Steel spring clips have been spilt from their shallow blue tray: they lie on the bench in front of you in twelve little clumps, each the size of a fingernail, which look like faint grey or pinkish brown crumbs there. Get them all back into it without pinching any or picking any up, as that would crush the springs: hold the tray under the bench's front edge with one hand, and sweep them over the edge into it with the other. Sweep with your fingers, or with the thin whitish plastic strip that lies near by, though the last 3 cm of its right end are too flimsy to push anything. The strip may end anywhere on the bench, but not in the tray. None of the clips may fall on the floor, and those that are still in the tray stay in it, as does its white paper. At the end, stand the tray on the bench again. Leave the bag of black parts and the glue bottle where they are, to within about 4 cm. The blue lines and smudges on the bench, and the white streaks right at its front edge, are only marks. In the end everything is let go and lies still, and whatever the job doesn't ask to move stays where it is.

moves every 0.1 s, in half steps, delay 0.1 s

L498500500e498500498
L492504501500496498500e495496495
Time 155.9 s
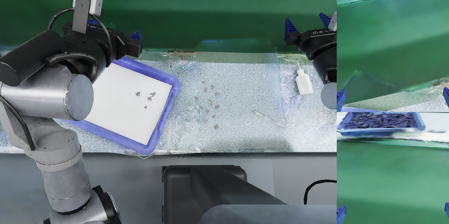C583 R607647346487529595599498514104e620609214 L471617320521560577596500474104e460602209

L484506501500492498500e488492490
L476512500499488496500e481488483
L467516500499486494500e476484480
L461520499499484494500e471478475
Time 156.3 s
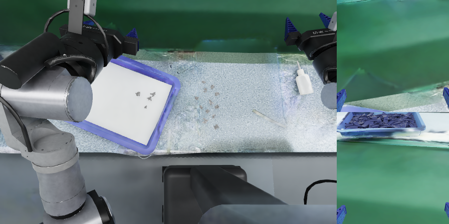C583 R607647346487529595599498514104e620609214 L467618320518559579598497480104e457600207

L457522498499480492500e466474472
L454524494501478492500e464468470
L452528493501478492500e461464466
L449532489500480490500e459458467
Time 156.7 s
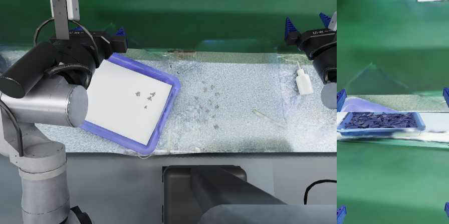C583 R607647346487529595599498514104e620609214 L458622320510557581599491495104e451594201

L448532485500480488500e459452467
L449534477499480486500e459446467
L452534472501482486500e460440469
L453536468501482484500e462436470
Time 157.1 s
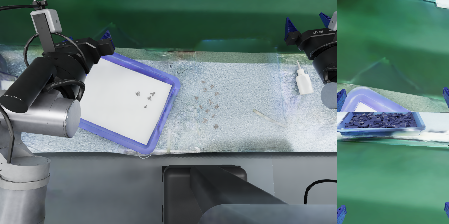C583 R607647346487529595599498514104e620609214 L449627318503555583598480509104e442584195

L458538461499484482500e463432476
L463538456498486480500e466428480
L468538449496488478500e469426485
L473538442495492474500e472426491
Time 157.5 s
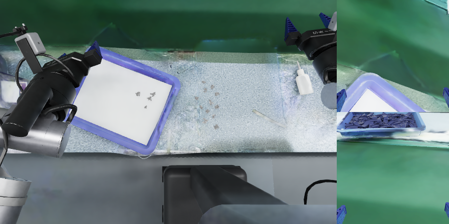C583 R607647346487529595599498514104e620609214 L441633311502554584592466520104e435570191

L478534435493494473500e475424496
L481534428489492474500e478424502
L488532425489494472500e481428509
L495530420486496468500e485428517
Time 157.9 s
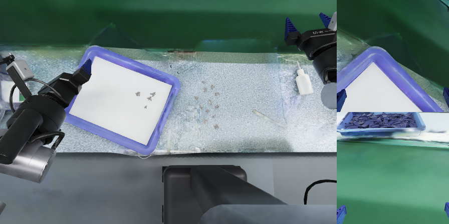C583 R607647346487529595599498514104e620609214 L438638298509556582581448526104e430555190

L496526413482496467500e488432523
L502520412480498469500e490438524
L504516410476498468500e493444528
L506512409474498468500e496448531
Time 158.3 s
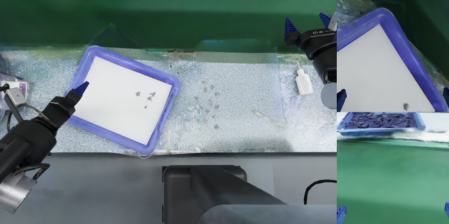C583 R607647346487529595599498514104e620609214 L439642282522562576565433535104e428542195

L507506413474496470500e498454535
L509502415474496470500e498460535
L508498419472496470500e500468535
L507494426473496474500e502472532
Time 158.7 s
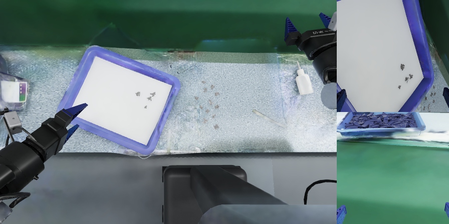C583 R607647346487529595599498514104e620609214 L441642263537568563545427552104e427532203

L507492436476496478500e502476532
L508492442478496480500e501482528
L505490450481496483500e502486524
L505490460483498487500e502488520
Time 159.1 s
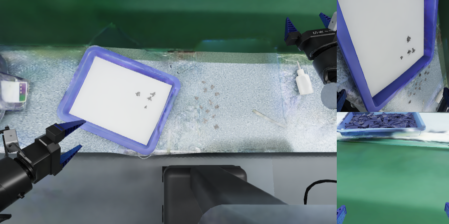C583 R607647346487529595599498514104e620609214 L443640251546571554532430564104e427528208

L503494473488498492500e503492514
L501498484493498495500e501496508
L501498492e501498504
hold
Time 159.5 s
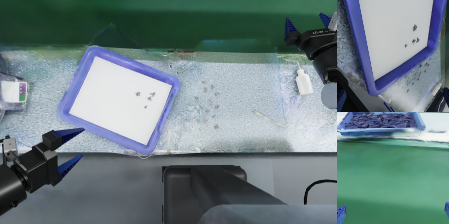C583 R607647346487529595599498514104e620609214 L444639248549571550528433568104e428527210

hold
hold
hold
R491490483495490497500 L498518502504502499460
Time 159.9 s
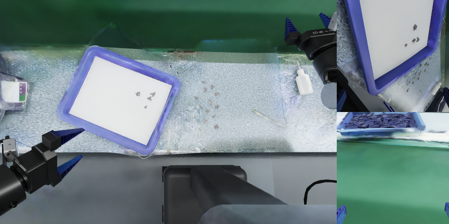C583 R607647346487529595599498514104e623608213 L444639248549571550528433569104e427530207

R481480465492478491500 L501536504509500496460
R477470451490470488500 L496544513516496497460
R470470445487468486500 L498544513513498496462
R469466443489466486500 L499546508511500496474
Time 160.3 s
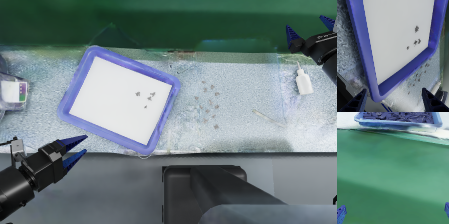C583 R603642337473538589594493532104e636603211 L444647248551566555527427563045e428541197

R467468443487466486500 L499546508513500496489
R471468442487466486500 L501546508513498494500
R467466443489464486500 L499546506511498496500
R470466445489466486500 L499544508509498496500
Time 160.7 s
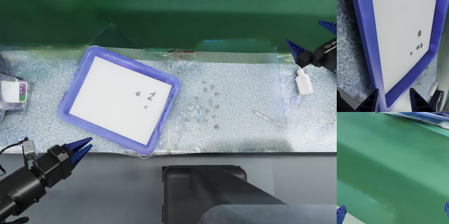C583 R598637326458547578585489552104e651593212 L444655249553560560524422557034e429555193

R470466445487466486500 L502540510506500497500
R470466445487466486500 L504538513
R472464446489466486500 L505536517
R472466444489464486500 L506520509
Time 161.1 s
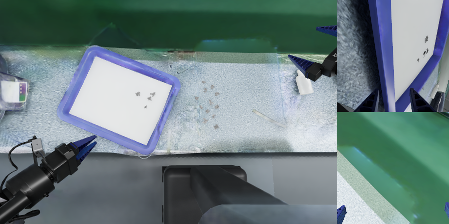C583 R592630315447559561568488572104e663579217 L445663251554557562523419555034e432566193

R472466444489466486500 L503506504
R472466444489466486500
R472466444487466486500
R474466446487466486500
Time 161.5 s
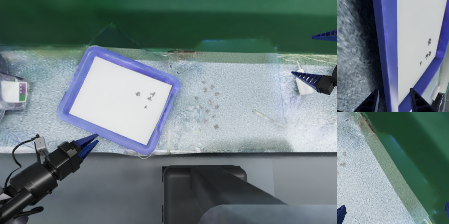C583 R586623301440571538545490589104e668567225 L445665252554557562523419554034e433568194

R474466446489466486500
R484480468494480491500
R485482474495482493500
R483482464492478491500
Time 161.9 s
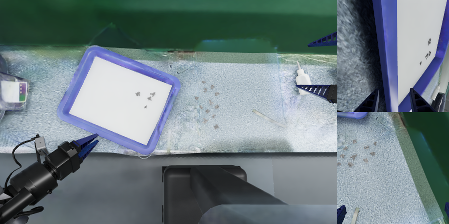C583 R582619293440576524529493595104e668562231 L445665252554557562523419555034e433568194

R484478470495480493500
R491488481497488496500
R491490485497490496500
R490490479495488495500
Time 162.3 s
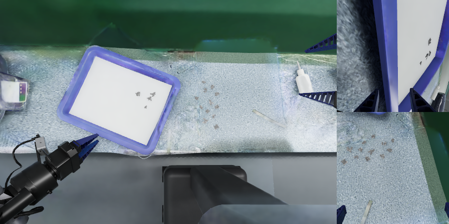C583 R580616288442580513517497598104e667560236 L445665252554557562523419555034e433568194

R491488483497488496500
R492492487497492496500
R494494489497494496500
R494494489498494498500
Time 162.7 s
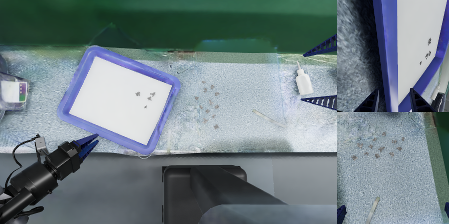C583 R579614285443582508512498599104e666560238 L445665252554557562523419555034e433568194

R494494489498494498500
R494494489498492498500
R494494489498494498500
R497498496
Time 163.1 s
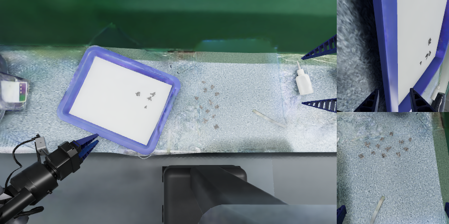C583 R578613283444583504507500600104e665559240 L445665252554557562523419555034e433568194

hold
hold
hold
hold
R503522493500504498460 L515512514
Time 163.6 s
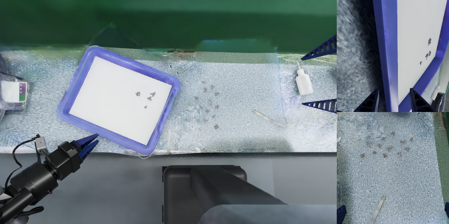C583 R577613282444583504507500600104e665560240 L445665252554557562523419555034e433569194

R508546486499510496460 L527524528
R508564476497512494460 L537528536
R508566476497514494460 L537528536502502500500
R508566476497514496472 L524516522
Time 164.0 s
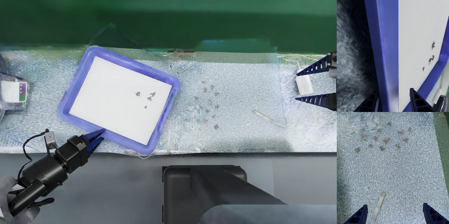C583 R579622281447585508514500599051e665563237 L451670257554557562523419554034e434572196

R508566476497514496487 L505504507
R507566474497514494500
R507566474497514494500
R507566474495514497500
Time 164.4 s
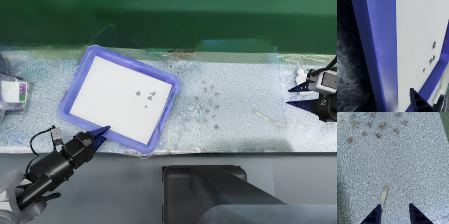C583 R581635277452587513525500597030e665568232 L453671258555556562523419554034e435574197

R508566476495514497500
R510568478497514494500
R510568478497514494500
R508562478497514496500
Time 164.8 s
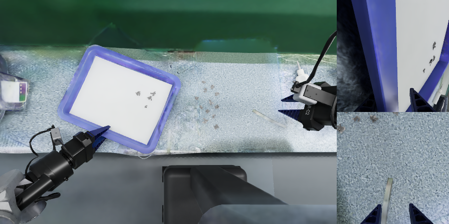C583 R583650273457589517536500593030e663575226 L453671258555557562523419554034e435573197

R509552480497512496500
R507542482497510496500
R502524491498506498500
R503520493498504500500
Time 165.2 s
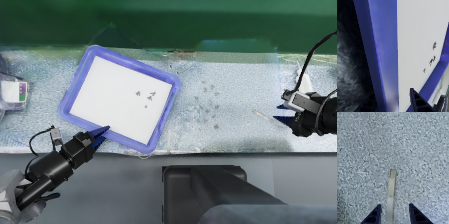C583 R585659270460590518542500591030e662580221 L452671258555557562523419554034e435573197

R503520495500504500500
R504522491500504498500
R502518491500504498500
R503516493498504498500
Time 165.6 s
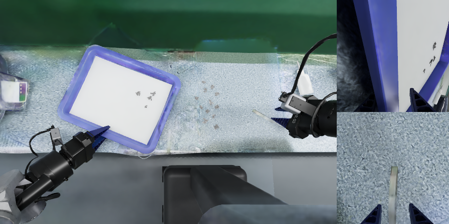C583 R585662270461590519544500590030e661581220 L452671258555557562523419554034e435573197

R501514494
R503512495500504500500
R503512495
R501512494498504498500
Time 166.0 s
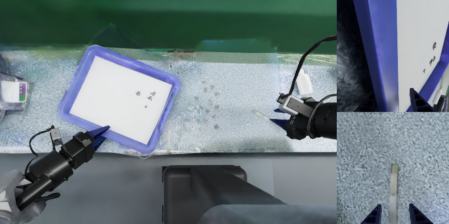C583 R586664269462590520546500589030e660583219 L452671258555557562523419554034e435573197

R500508498
hold
hold
hold
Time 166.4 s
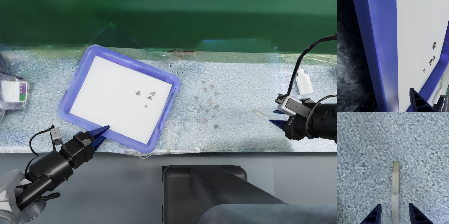C583 R586666268463591519547500588030e659584218 L452671258555557562523419554034e435573197

hold
R500514500 L500500500500500500466
R500528500 L500500500500500500466
R502536498 L502500502500500500480
R501536496 L502500502500500500484
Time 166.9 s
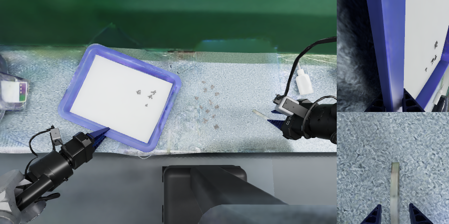C583 R585669269463591520547500588030e658585218 L452671258554557562523419554017e435573197

R501530496 L502488502500500500484
R501522496 L500478500500500500484
R502518498 L500474502
R500510498 L504484501
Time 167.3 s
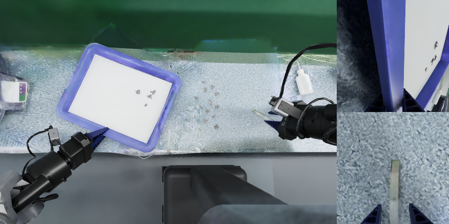C583 R586674269463591520547500588030e657587217 L452669258554557562524419554017e434571196

R500506498 L504488501
R502504498 L502488502
R502504498 L501486504
R500504498 L503486504
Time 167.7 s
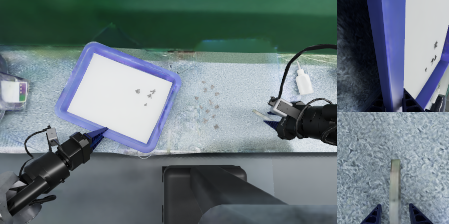C583 R586675269463591520547500588030e656587217 L452666258554557562523419554017e433568195

R500504498 L504484501
R500504498 L504484501
R500504498 L502490502
R502504498 L503496504
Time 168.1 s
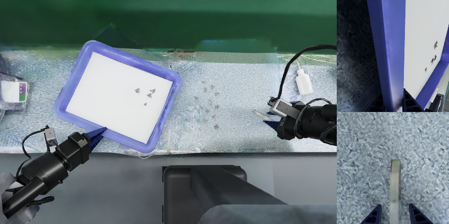C583 R585676269463591520547500588030e656588217 L452664258554557562523419554017e432565195

R502504498 L503498504
R501504496 L503498504
R501504496 L503498504
R501504496 L503498504
R501504496 L503498504
R501504496
R501504496
R501504496
R503504495
R501504496
R501504496
R503504495
R503502495500498500478 L509500470500496500490
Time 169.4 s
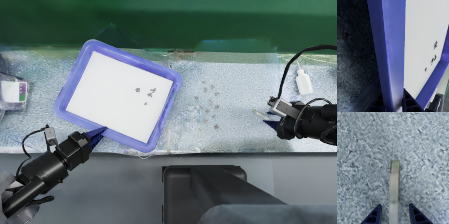C583 R585676269463591520547500588030e656588217 L452663258554557562523419554017e432565193

R503502495500498500478 L516498442500492500490
R504502497500500500488 L520502429496490499490
R502498498 L518500434498490500490
L520500431498490500490
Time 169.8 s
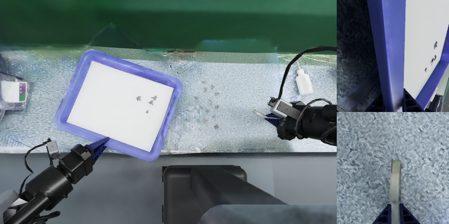C583 R586676269463591520547500588010e657587217 L456663248550557565521419555017e433562186

L521502425498490498490
L521500427498490500490
L521498427498488500490
L521498427498488498490
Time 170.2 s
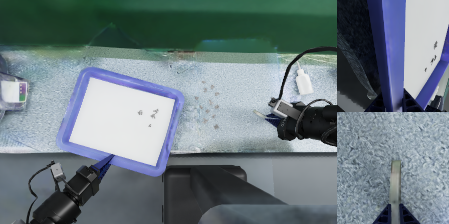C583 R586676268463591520547500588010e657587217 L460663234545557568517419557017e437559176

L521498427498490498490
L521498427498490498490
L521498427498490500490
L521500427498490500490
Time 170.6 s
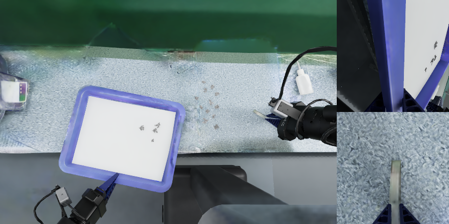C583 R586675268463591520547500588010e657587217 L464663221541558571513420558017e442557169

L521500425498490498490
L521502425498490498490
L522502423496492501490
L525502424496492501490
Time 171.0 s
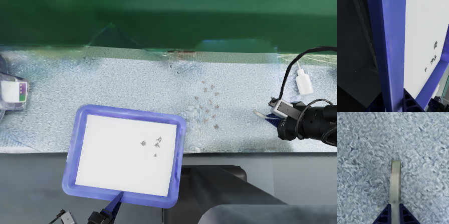C583 R586675268463591520547500588010e657587217 L468662208536558573509420559017e448557161

L525502424496492501490
L527502424496494499490
L526502422496494499490
L525504424496494501490
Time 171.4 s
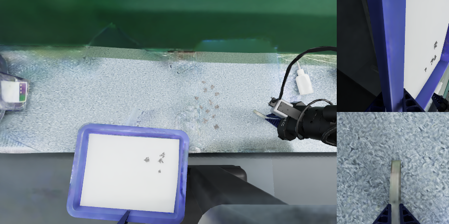C583 R586675268462591520547500588010e657587217 L472663194532559574506421561017e455558156

L527504424496494501490
L527504424496494499490
L527504424494494499490
L525508426494496501490
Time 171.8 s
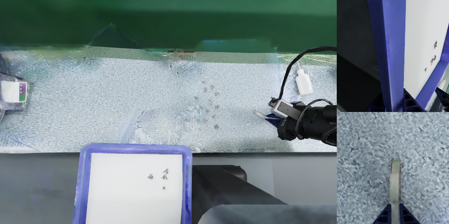C583 R586675268462591520547500588010e657587217 L477663180529560574503422562017e462561152

L528510428494494499490
L524532441487496498490
L520552454484498499490
L511564484482500501490
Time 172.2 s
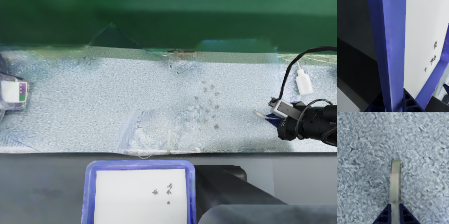C583 R586675268462591520547500588010e657587217 L482668168526565572501426567017e468566150

L510568500480500500490
L508554531486500499490
L507544548491500498490
L505530562
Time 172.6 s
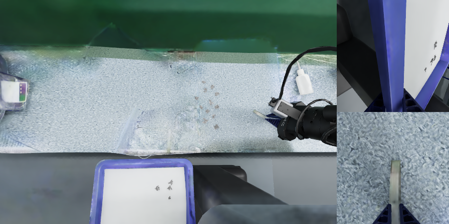C583 R586675268462591520547500588010e657587217 L483681171525573563501434575017e467570152

L504522566
R494484503 L502518569498502500490
R489470508500498500500 L502518569
R470476528500490500500 L503514571
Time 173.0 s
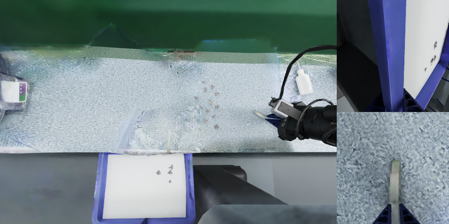C583 R585673269462591519546500589010e656588219 L483686186526574562501436577017e463570155

R457490542502486500500 L502514569
R448498548502486500500 L500512569
R449502544500486498500 L501512571
R448502548500484498500 L503510571
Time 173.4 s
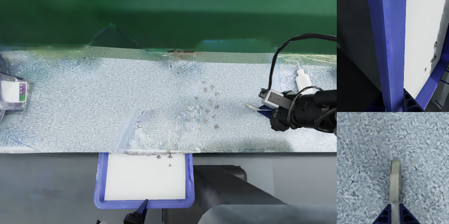C583 R576671276461591516539500592010e651590227 L483689198526574562501436577017e460571157

R450502548500484500500 L503510571
R452502547502484500500 L501510571
R452502547502486498500 L501508571
R449500546500486498500 L521506561
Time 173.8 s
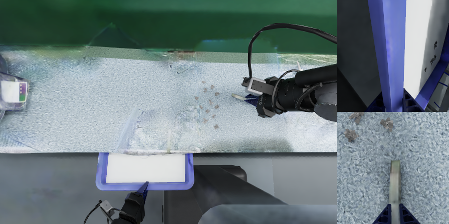C583 R564671286459591512527500596010e641593239 L483692214526574562501436577017e458575161

R450500548500484500500 L540506552
R452502547500484500500 L562504529
R450502548500486498500 L570500514
R450502548502486498500 L575500499
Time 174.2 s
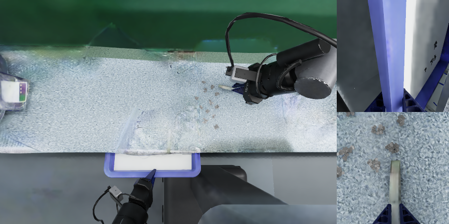C583 R555671294458590507518500598010e631593248 L492693222526574562501435576017e461578161

R450502548502486498500 L572500495
R452502547500486498500 L574498495
R450500548500486500500 L574498495
R473502531500492500500 L546500496
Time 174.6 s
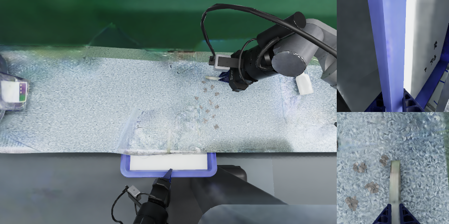C583 R544672303457590503507500600010e618590257 L506693222526574562501435576017e470580157

R480502524500494498500 L540500495
R478502524500492498500 L544500494
R470498526502492500500 L550498495
R487500517 L530500495
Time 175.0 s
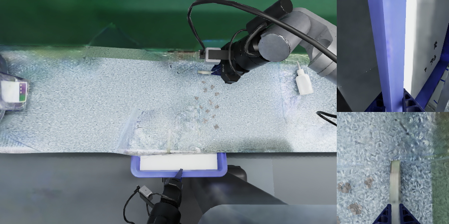C583 R539672308458591500501500600010e609588261 L515693222526574562501435576017e477581155

R492506501 L524500496
R495508495e498490509 L526500495
R495510493e500488510 L528500495
R502508498 L523500494
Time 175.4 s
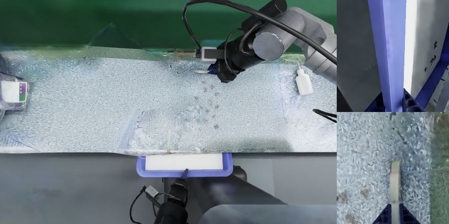C583 R536673308457590500501500600010e606586263 L519693222526574562501435576017e481582154

R498506498 L519500494
R498506498 L517502493
R497506496 L517502493
R497506496 L517502493
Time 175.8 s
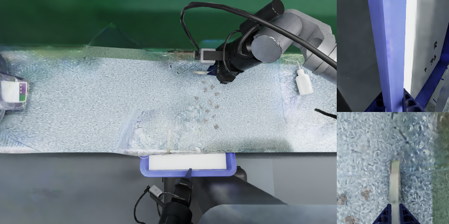C583 R536674308458591500500500600010e606586263 L522692222526574563501435576017e483582154

R497506494500498500500e497492507 L517500491
R499506496e498490509 L513500492
R505502503 L507502493
L505502495
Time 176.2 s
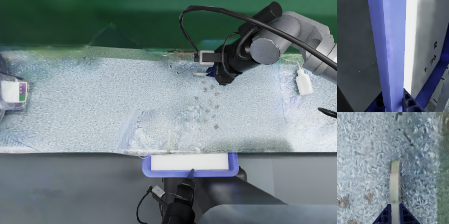C583 R535675307457590500499500600010e606585264 L524692222526574562501435576017e485582154

L505500495
L505500495
L506500497
L504500497
hold
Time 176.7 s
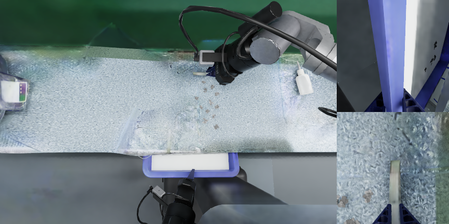C583 R535675307457590500499500600010e606585264 L524692221526574562501435576017e485582154

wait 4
R500502478
R500504455
R500506433
R497502429498498500500
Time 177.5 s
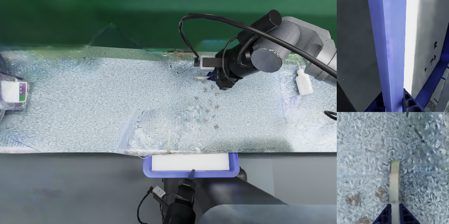C583 R536675302458591501500499600010e610586262 L525692221526574562501436576017e485582153

R497500427
R497498427
R499500427
R497500427496498501500
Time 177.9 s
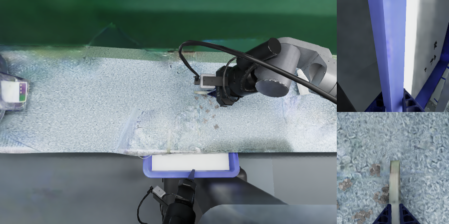C583 R536675287458591500500500600010e617590258 L525692221526574562501436576017e485582153

R497500427
R497500429
R499500427
R499498427
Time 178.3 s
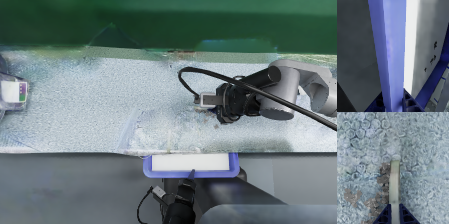C583 R536675275459591499500501600010e621593254 L525692221526574562501436576017e485582153

R499498427
R499500427496498503500
R499500429
R500500431
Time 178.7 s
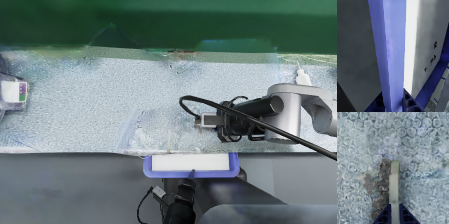C583 R536675261458591498500502600010e624596248 L525692221526574562501436576017e485582153

R497498427
R499498425
R500498433
R499500441
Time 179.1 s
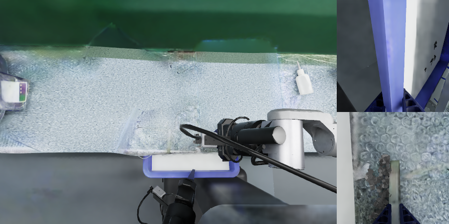C583 R536675248458591498500502600010e626599242 L525692221526574562501436576017e485582153

R501500449
R499498449
R499486470
R496476489
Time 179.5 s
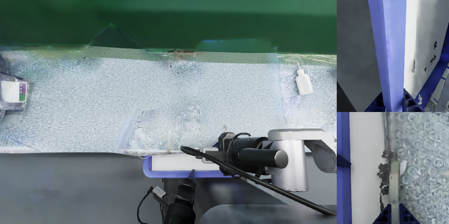C583 R536675239458591498499502600010e627601238 L525692221526574562501436576017e485582153

R496472523
R498472545
R503468558
R506462554
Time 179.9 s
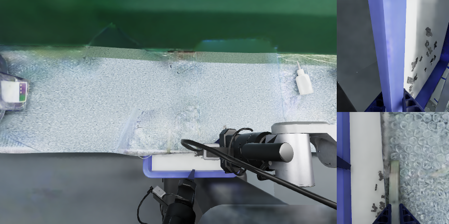C583 R536670243458591497499503600010e627599241 L525692221526574562501436576017e485582153

R509454547
R512448543e511484518
R515446538e513484514
R515444536504500501500
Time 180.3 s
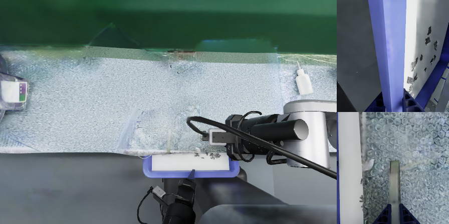C583 R539661252458591497499503600010e629595246 L525692221526574562501436576017e485582153

R515444536
R514444534
R517446536504500501500
R517446536
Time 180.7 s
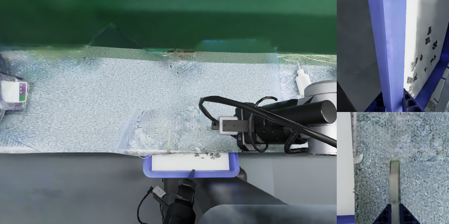C583 R543651258458591498499502600010e632591250 L525692221526574562501436576017e485582153

R508466521
R500486510
hold
hold
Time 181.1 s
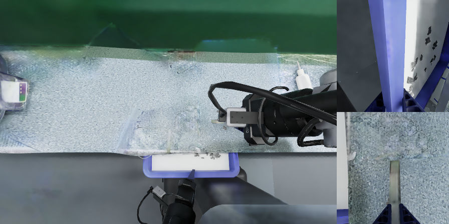C583 R544645262458591499499500600010e634588252 L525692221526574562501436576017e485582153

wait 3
R508520511
R518542521
R532560529
R530564529
R532564529
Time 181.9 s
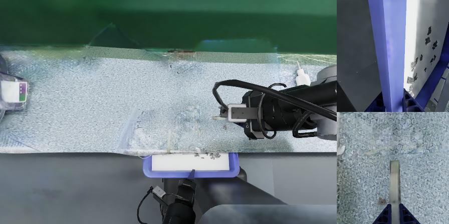C583 R547653266457590499498500600010e636588250 L525692221526574562501436576017e485582153

R532564529
R532564529
R531564527
R526560518
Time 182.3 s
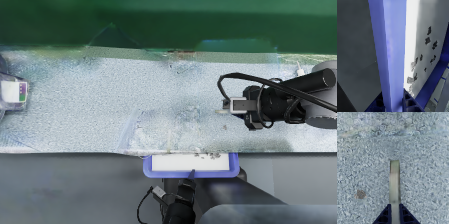C583 R552665273457590500498500600010e638589248 L525692221526574562501436576017e485582153

R520558509
R507542482
R503528461
R497512440
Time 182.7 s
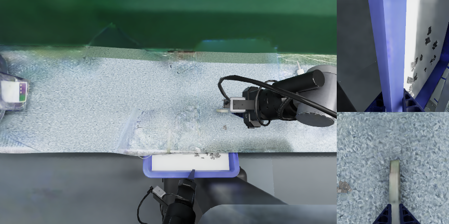C583 R555675272458591500499500600010e639591244 L525692221526574562501436576017e485582153

R498504431
R500502425496500499500
R502502422
R502502424496500501500
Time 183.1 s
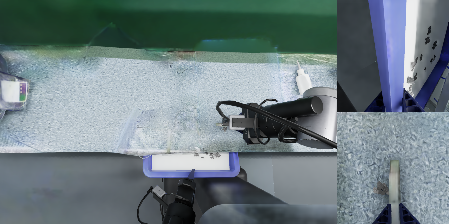C583 R554675258458591499499501600010e641594238 L525692221526574562501436576017e485582153

R502502422
R502502431496500501500
R502502435
R504502444
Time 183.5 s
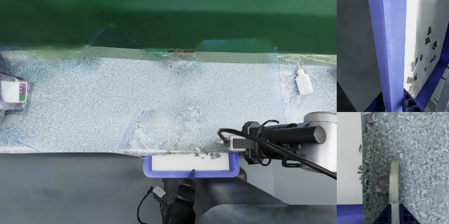C583 R554675246457590498499502600010e643595232 L525692221526574562501436576017e485582153

R502502445
R502490467
R502480489e502502489
R500476522e499498508
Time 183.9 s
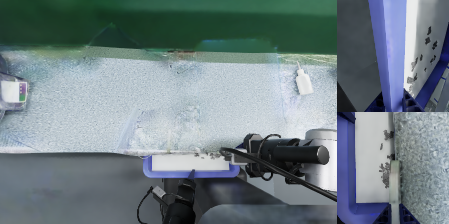C583 R555674238458591497499503600010e644596228 L525692221526574562501436576017e485582153

R499476541
R500472555
R505472558
R506468556
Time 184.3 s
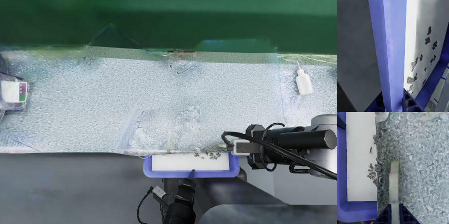C583 R554667247457590496499504600010e644594233 L525692221526574562501436576017e485582153

R508466555
R505462552504500499500
R505460552
R505460550
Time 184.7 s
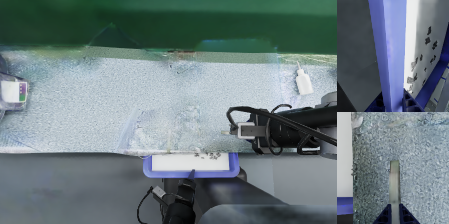C583 R555660257457590497499503600010e644590240 L525692221526574562501436576017e485582153

R507460552504500499500
R507460552
R507460552504502499500
R504478534
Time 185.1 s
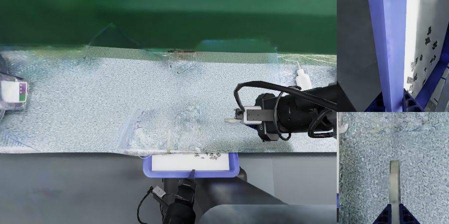C583 R556652265457590498499501600010e644587245 L525692221526574562501436576017e485582153

R504496513
R504502501
R504502499
R504502501
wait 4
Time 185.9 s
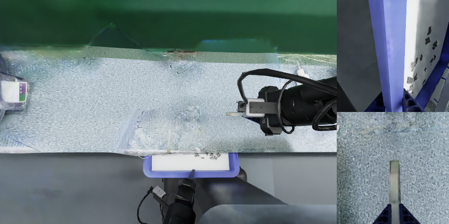C583 R557651268458591500499500600010e644586246 L525692221526574562501436576017e484582154

R504518499 L469500499
R510534498 L441500501
R513540494 L432500504
R513540494 L435496510
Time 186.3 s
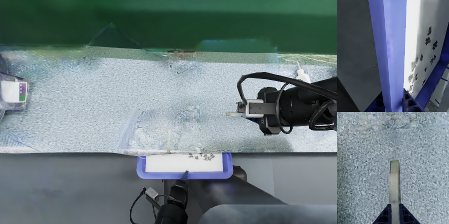C583 R558655268457590500499500600010e645586245 L517693220526575561501436577017e479581154

R513544494 L430498507
R515546495 L426500505
R513546496 L426500505
R513544496 L425500503
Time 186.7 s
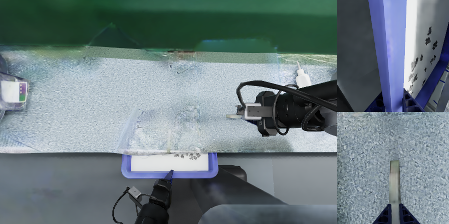C583 R560663268457590500499500600010e646588241 L503693221526574562501436577017e468579157

R513544494 L425500503
R509544494 L428500497
R507546495 L431498490
R503534495 L451496464
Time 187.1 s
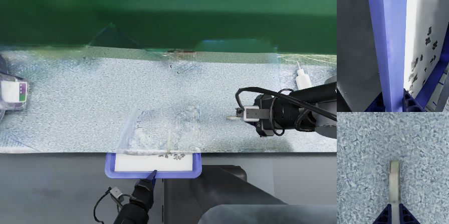C583 R563673268457590500499500600010e646590239 L487692220526574562501436576017e459576161

R501522496 L470492445
R498508498 L491492426
R500502498 L494492424
L501490427
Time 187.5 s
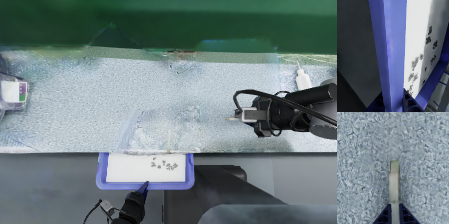C583 R563675267458591500500500600010e645591238 L483690209526574562501435576017e458573160

L501490427
L501488427
L499488425
L499486427
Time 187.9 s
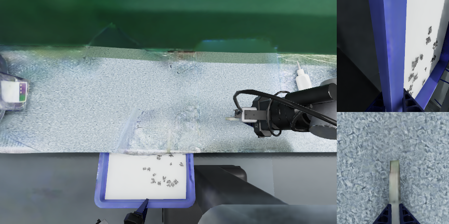C583 R563675267458591500500500600010e645591238 L484688193526574562501435576017e461571156

L499484427
L501482427
L499482427
L499480427500498500490
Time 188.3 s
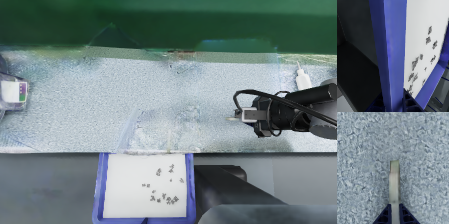C583 R563675267458591500500500600010e645591238 L484684181526574562501435576017e464569154

L498472431504500499490
L498464435506500501490
L496450456511500502490
L497438472514500499490
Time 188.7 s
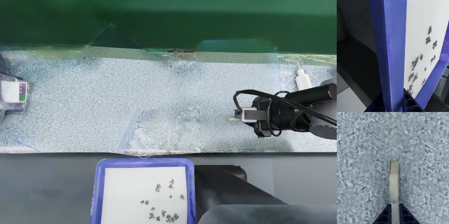C583 R563675267458591500500500600010e645591238 L483677169526571566501432573017e467570152

L490436500516500499490
L483440519516502501490
L476458547513504502490
L475476562508504501490
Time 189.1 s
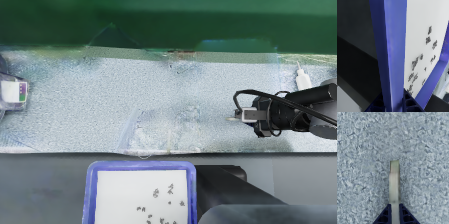C583 R563675267458591500500500600010e645591238 L481666169527563572501425566017e466565151

L474488572506506499490
L474494572504506499490
L474496572504506499490
L476494571504506499490
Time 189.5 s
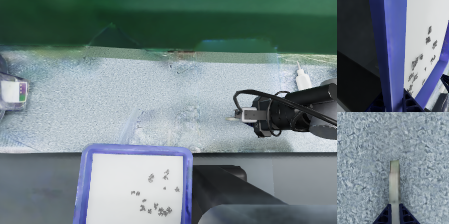C583 R563675267458591500500500600010e645591238 L476663184531561573504422563017e458559154

L475496574504506499490
L475496574504506499490
L477496573504506499490
L477498575504508499490
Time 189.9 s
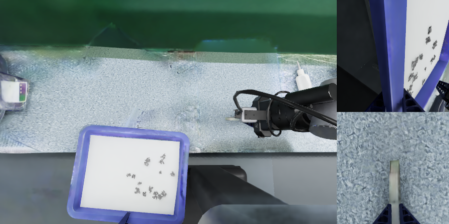C583 R563675267458591500500500600010e645591238 L471663196534560573506422562017e451557158

L477498575504508501490
L475498576504508501490
L477498573502508500490
L477500575502508500490
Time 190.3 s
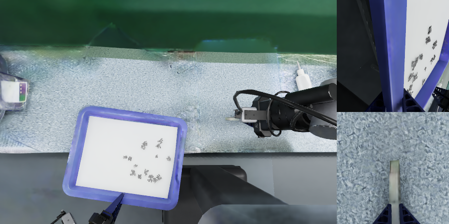C583 R563675267458591500500500600010e645591238 L466663212538559571510421560017e444557165

L479500575504510499490
L479500575504510499490
L477502573502510500490
L478502571500510500490
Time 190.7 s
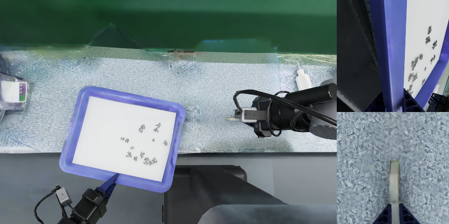C583 R563675267458591500500500600010e645591238 L463663225543558570513420558017e439558172

L479502573500512502490
L478502571502512502490
L476502571502510502490
L477502573502510500490
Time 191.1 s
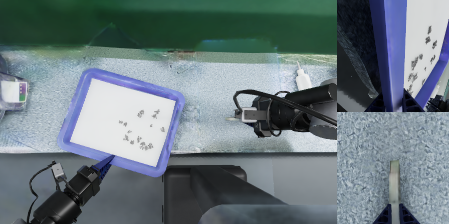C583 R563675267458591500500500600010e645591238 L459664238548558566518420557017e434560182

L477502575502510500490
L478502569502510502490
L486500545502506502490
L488504537502504500490
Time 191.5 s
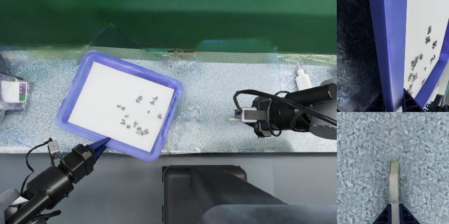C583 R563675267458591500500500600010e645591238 L455664251552557563522419555017e432563191

L490508532500504500490
L488508537502504500490
L493504526
L495510515
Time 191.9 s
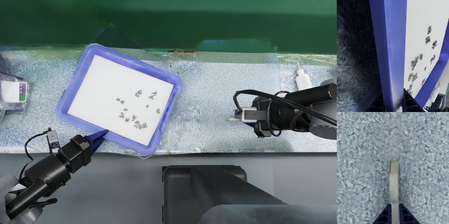C583 R563675267458591500500500600010e645591238 L453666257554557562523419554017e432567195

L497514507
L501514504
L499510506
L499510506
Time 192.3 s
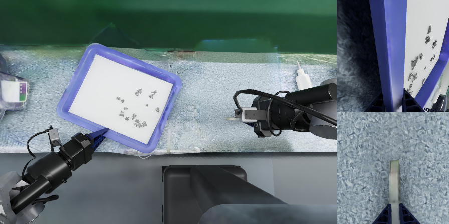C583 R563675267458591500500500600010e645591238 L453669258554557562523419554017e433570197

L499510506
L499510506
L499508504
L496504503
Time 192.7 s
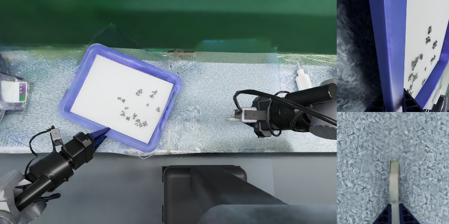C583 R563675267458591500500500600010e645591238 L453671258555556562523419554017e434572198

L496502501
L496502501
L496502501
L496502501
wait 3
R500500500500500500520 L498502500500500502517
R500500500500500500520 L498502500500500500517
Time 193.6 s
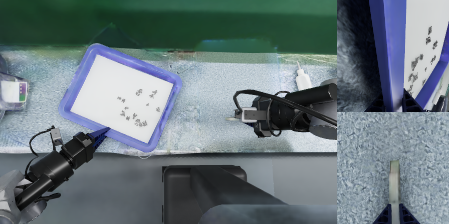C583 R563675267458591500500500600016e645591238 L452671258554557562523419554019e434573198

R500500500500500500513 L500500500500502500515
L504498501
hold
hold
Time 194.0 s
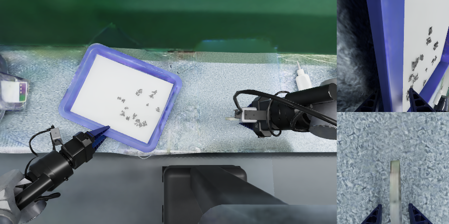C583 R563675267458591500500500600029e645591238 L452671259554557562523419554033e434573198

hold
R500476500 L490488488
R500450500 L479478475
R497432505 L474472470
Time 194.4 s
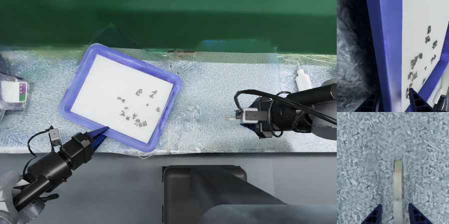C583 R563673266458591499500501600029e646590238 L451670257555557561524419554033e434571197

R497428505 L477468472
R497428505 L480458477
R497428507 L483448483
R497428507 L488442488
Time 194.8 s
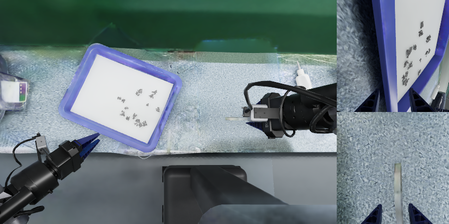C583 R563659266458591499500501600029e649586241 L446662252554557562524419554033e431564195

R497426507 L492442489
R497456507 L497456492
R497484507 L499472494
L499480496
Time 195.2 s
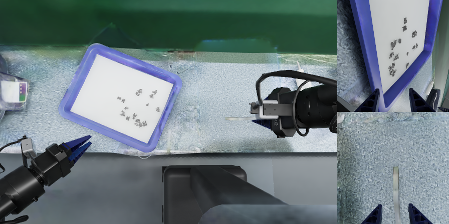C583 R563648267457590499499500600029e650582244 L444653250554557562524419554033e429554194

L500484498
L500486500
L500486500
L500486498
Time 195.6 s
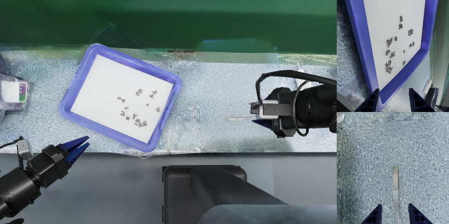C583 R563648267458591499499500600029e650582244 L444650250554557561524419554033e428551194

L500486498
L500490500
L500494500
hold
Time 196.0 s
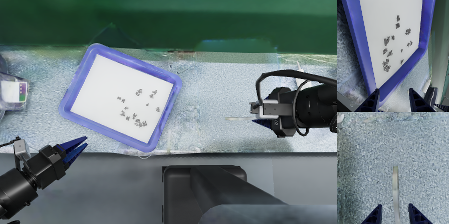C583 R563648267458591500499500600029e650582244 L443648249554557561524419554033e428549194

hold
hold
hold
hold
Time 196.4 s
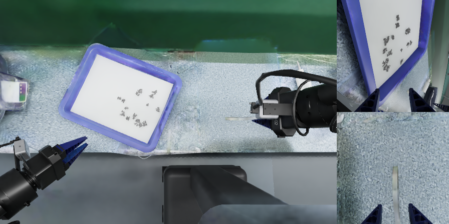C583 R563648267458591500499500600029e650582244 L443648249554557561524419554033e428549194

hold
hold
hold
hold
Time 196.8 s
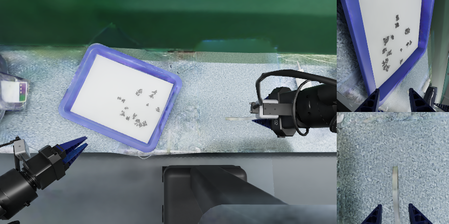C583 R563648267458591500499500600029e650582244 L443647249555557562524419554033e428549194

hold
hold
hold
hold
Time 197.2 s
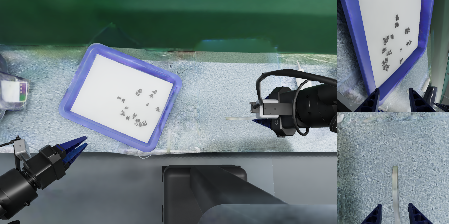C583 R563648267458591500499500600029e650582244 L443647249555557562524419554033e428549194

done
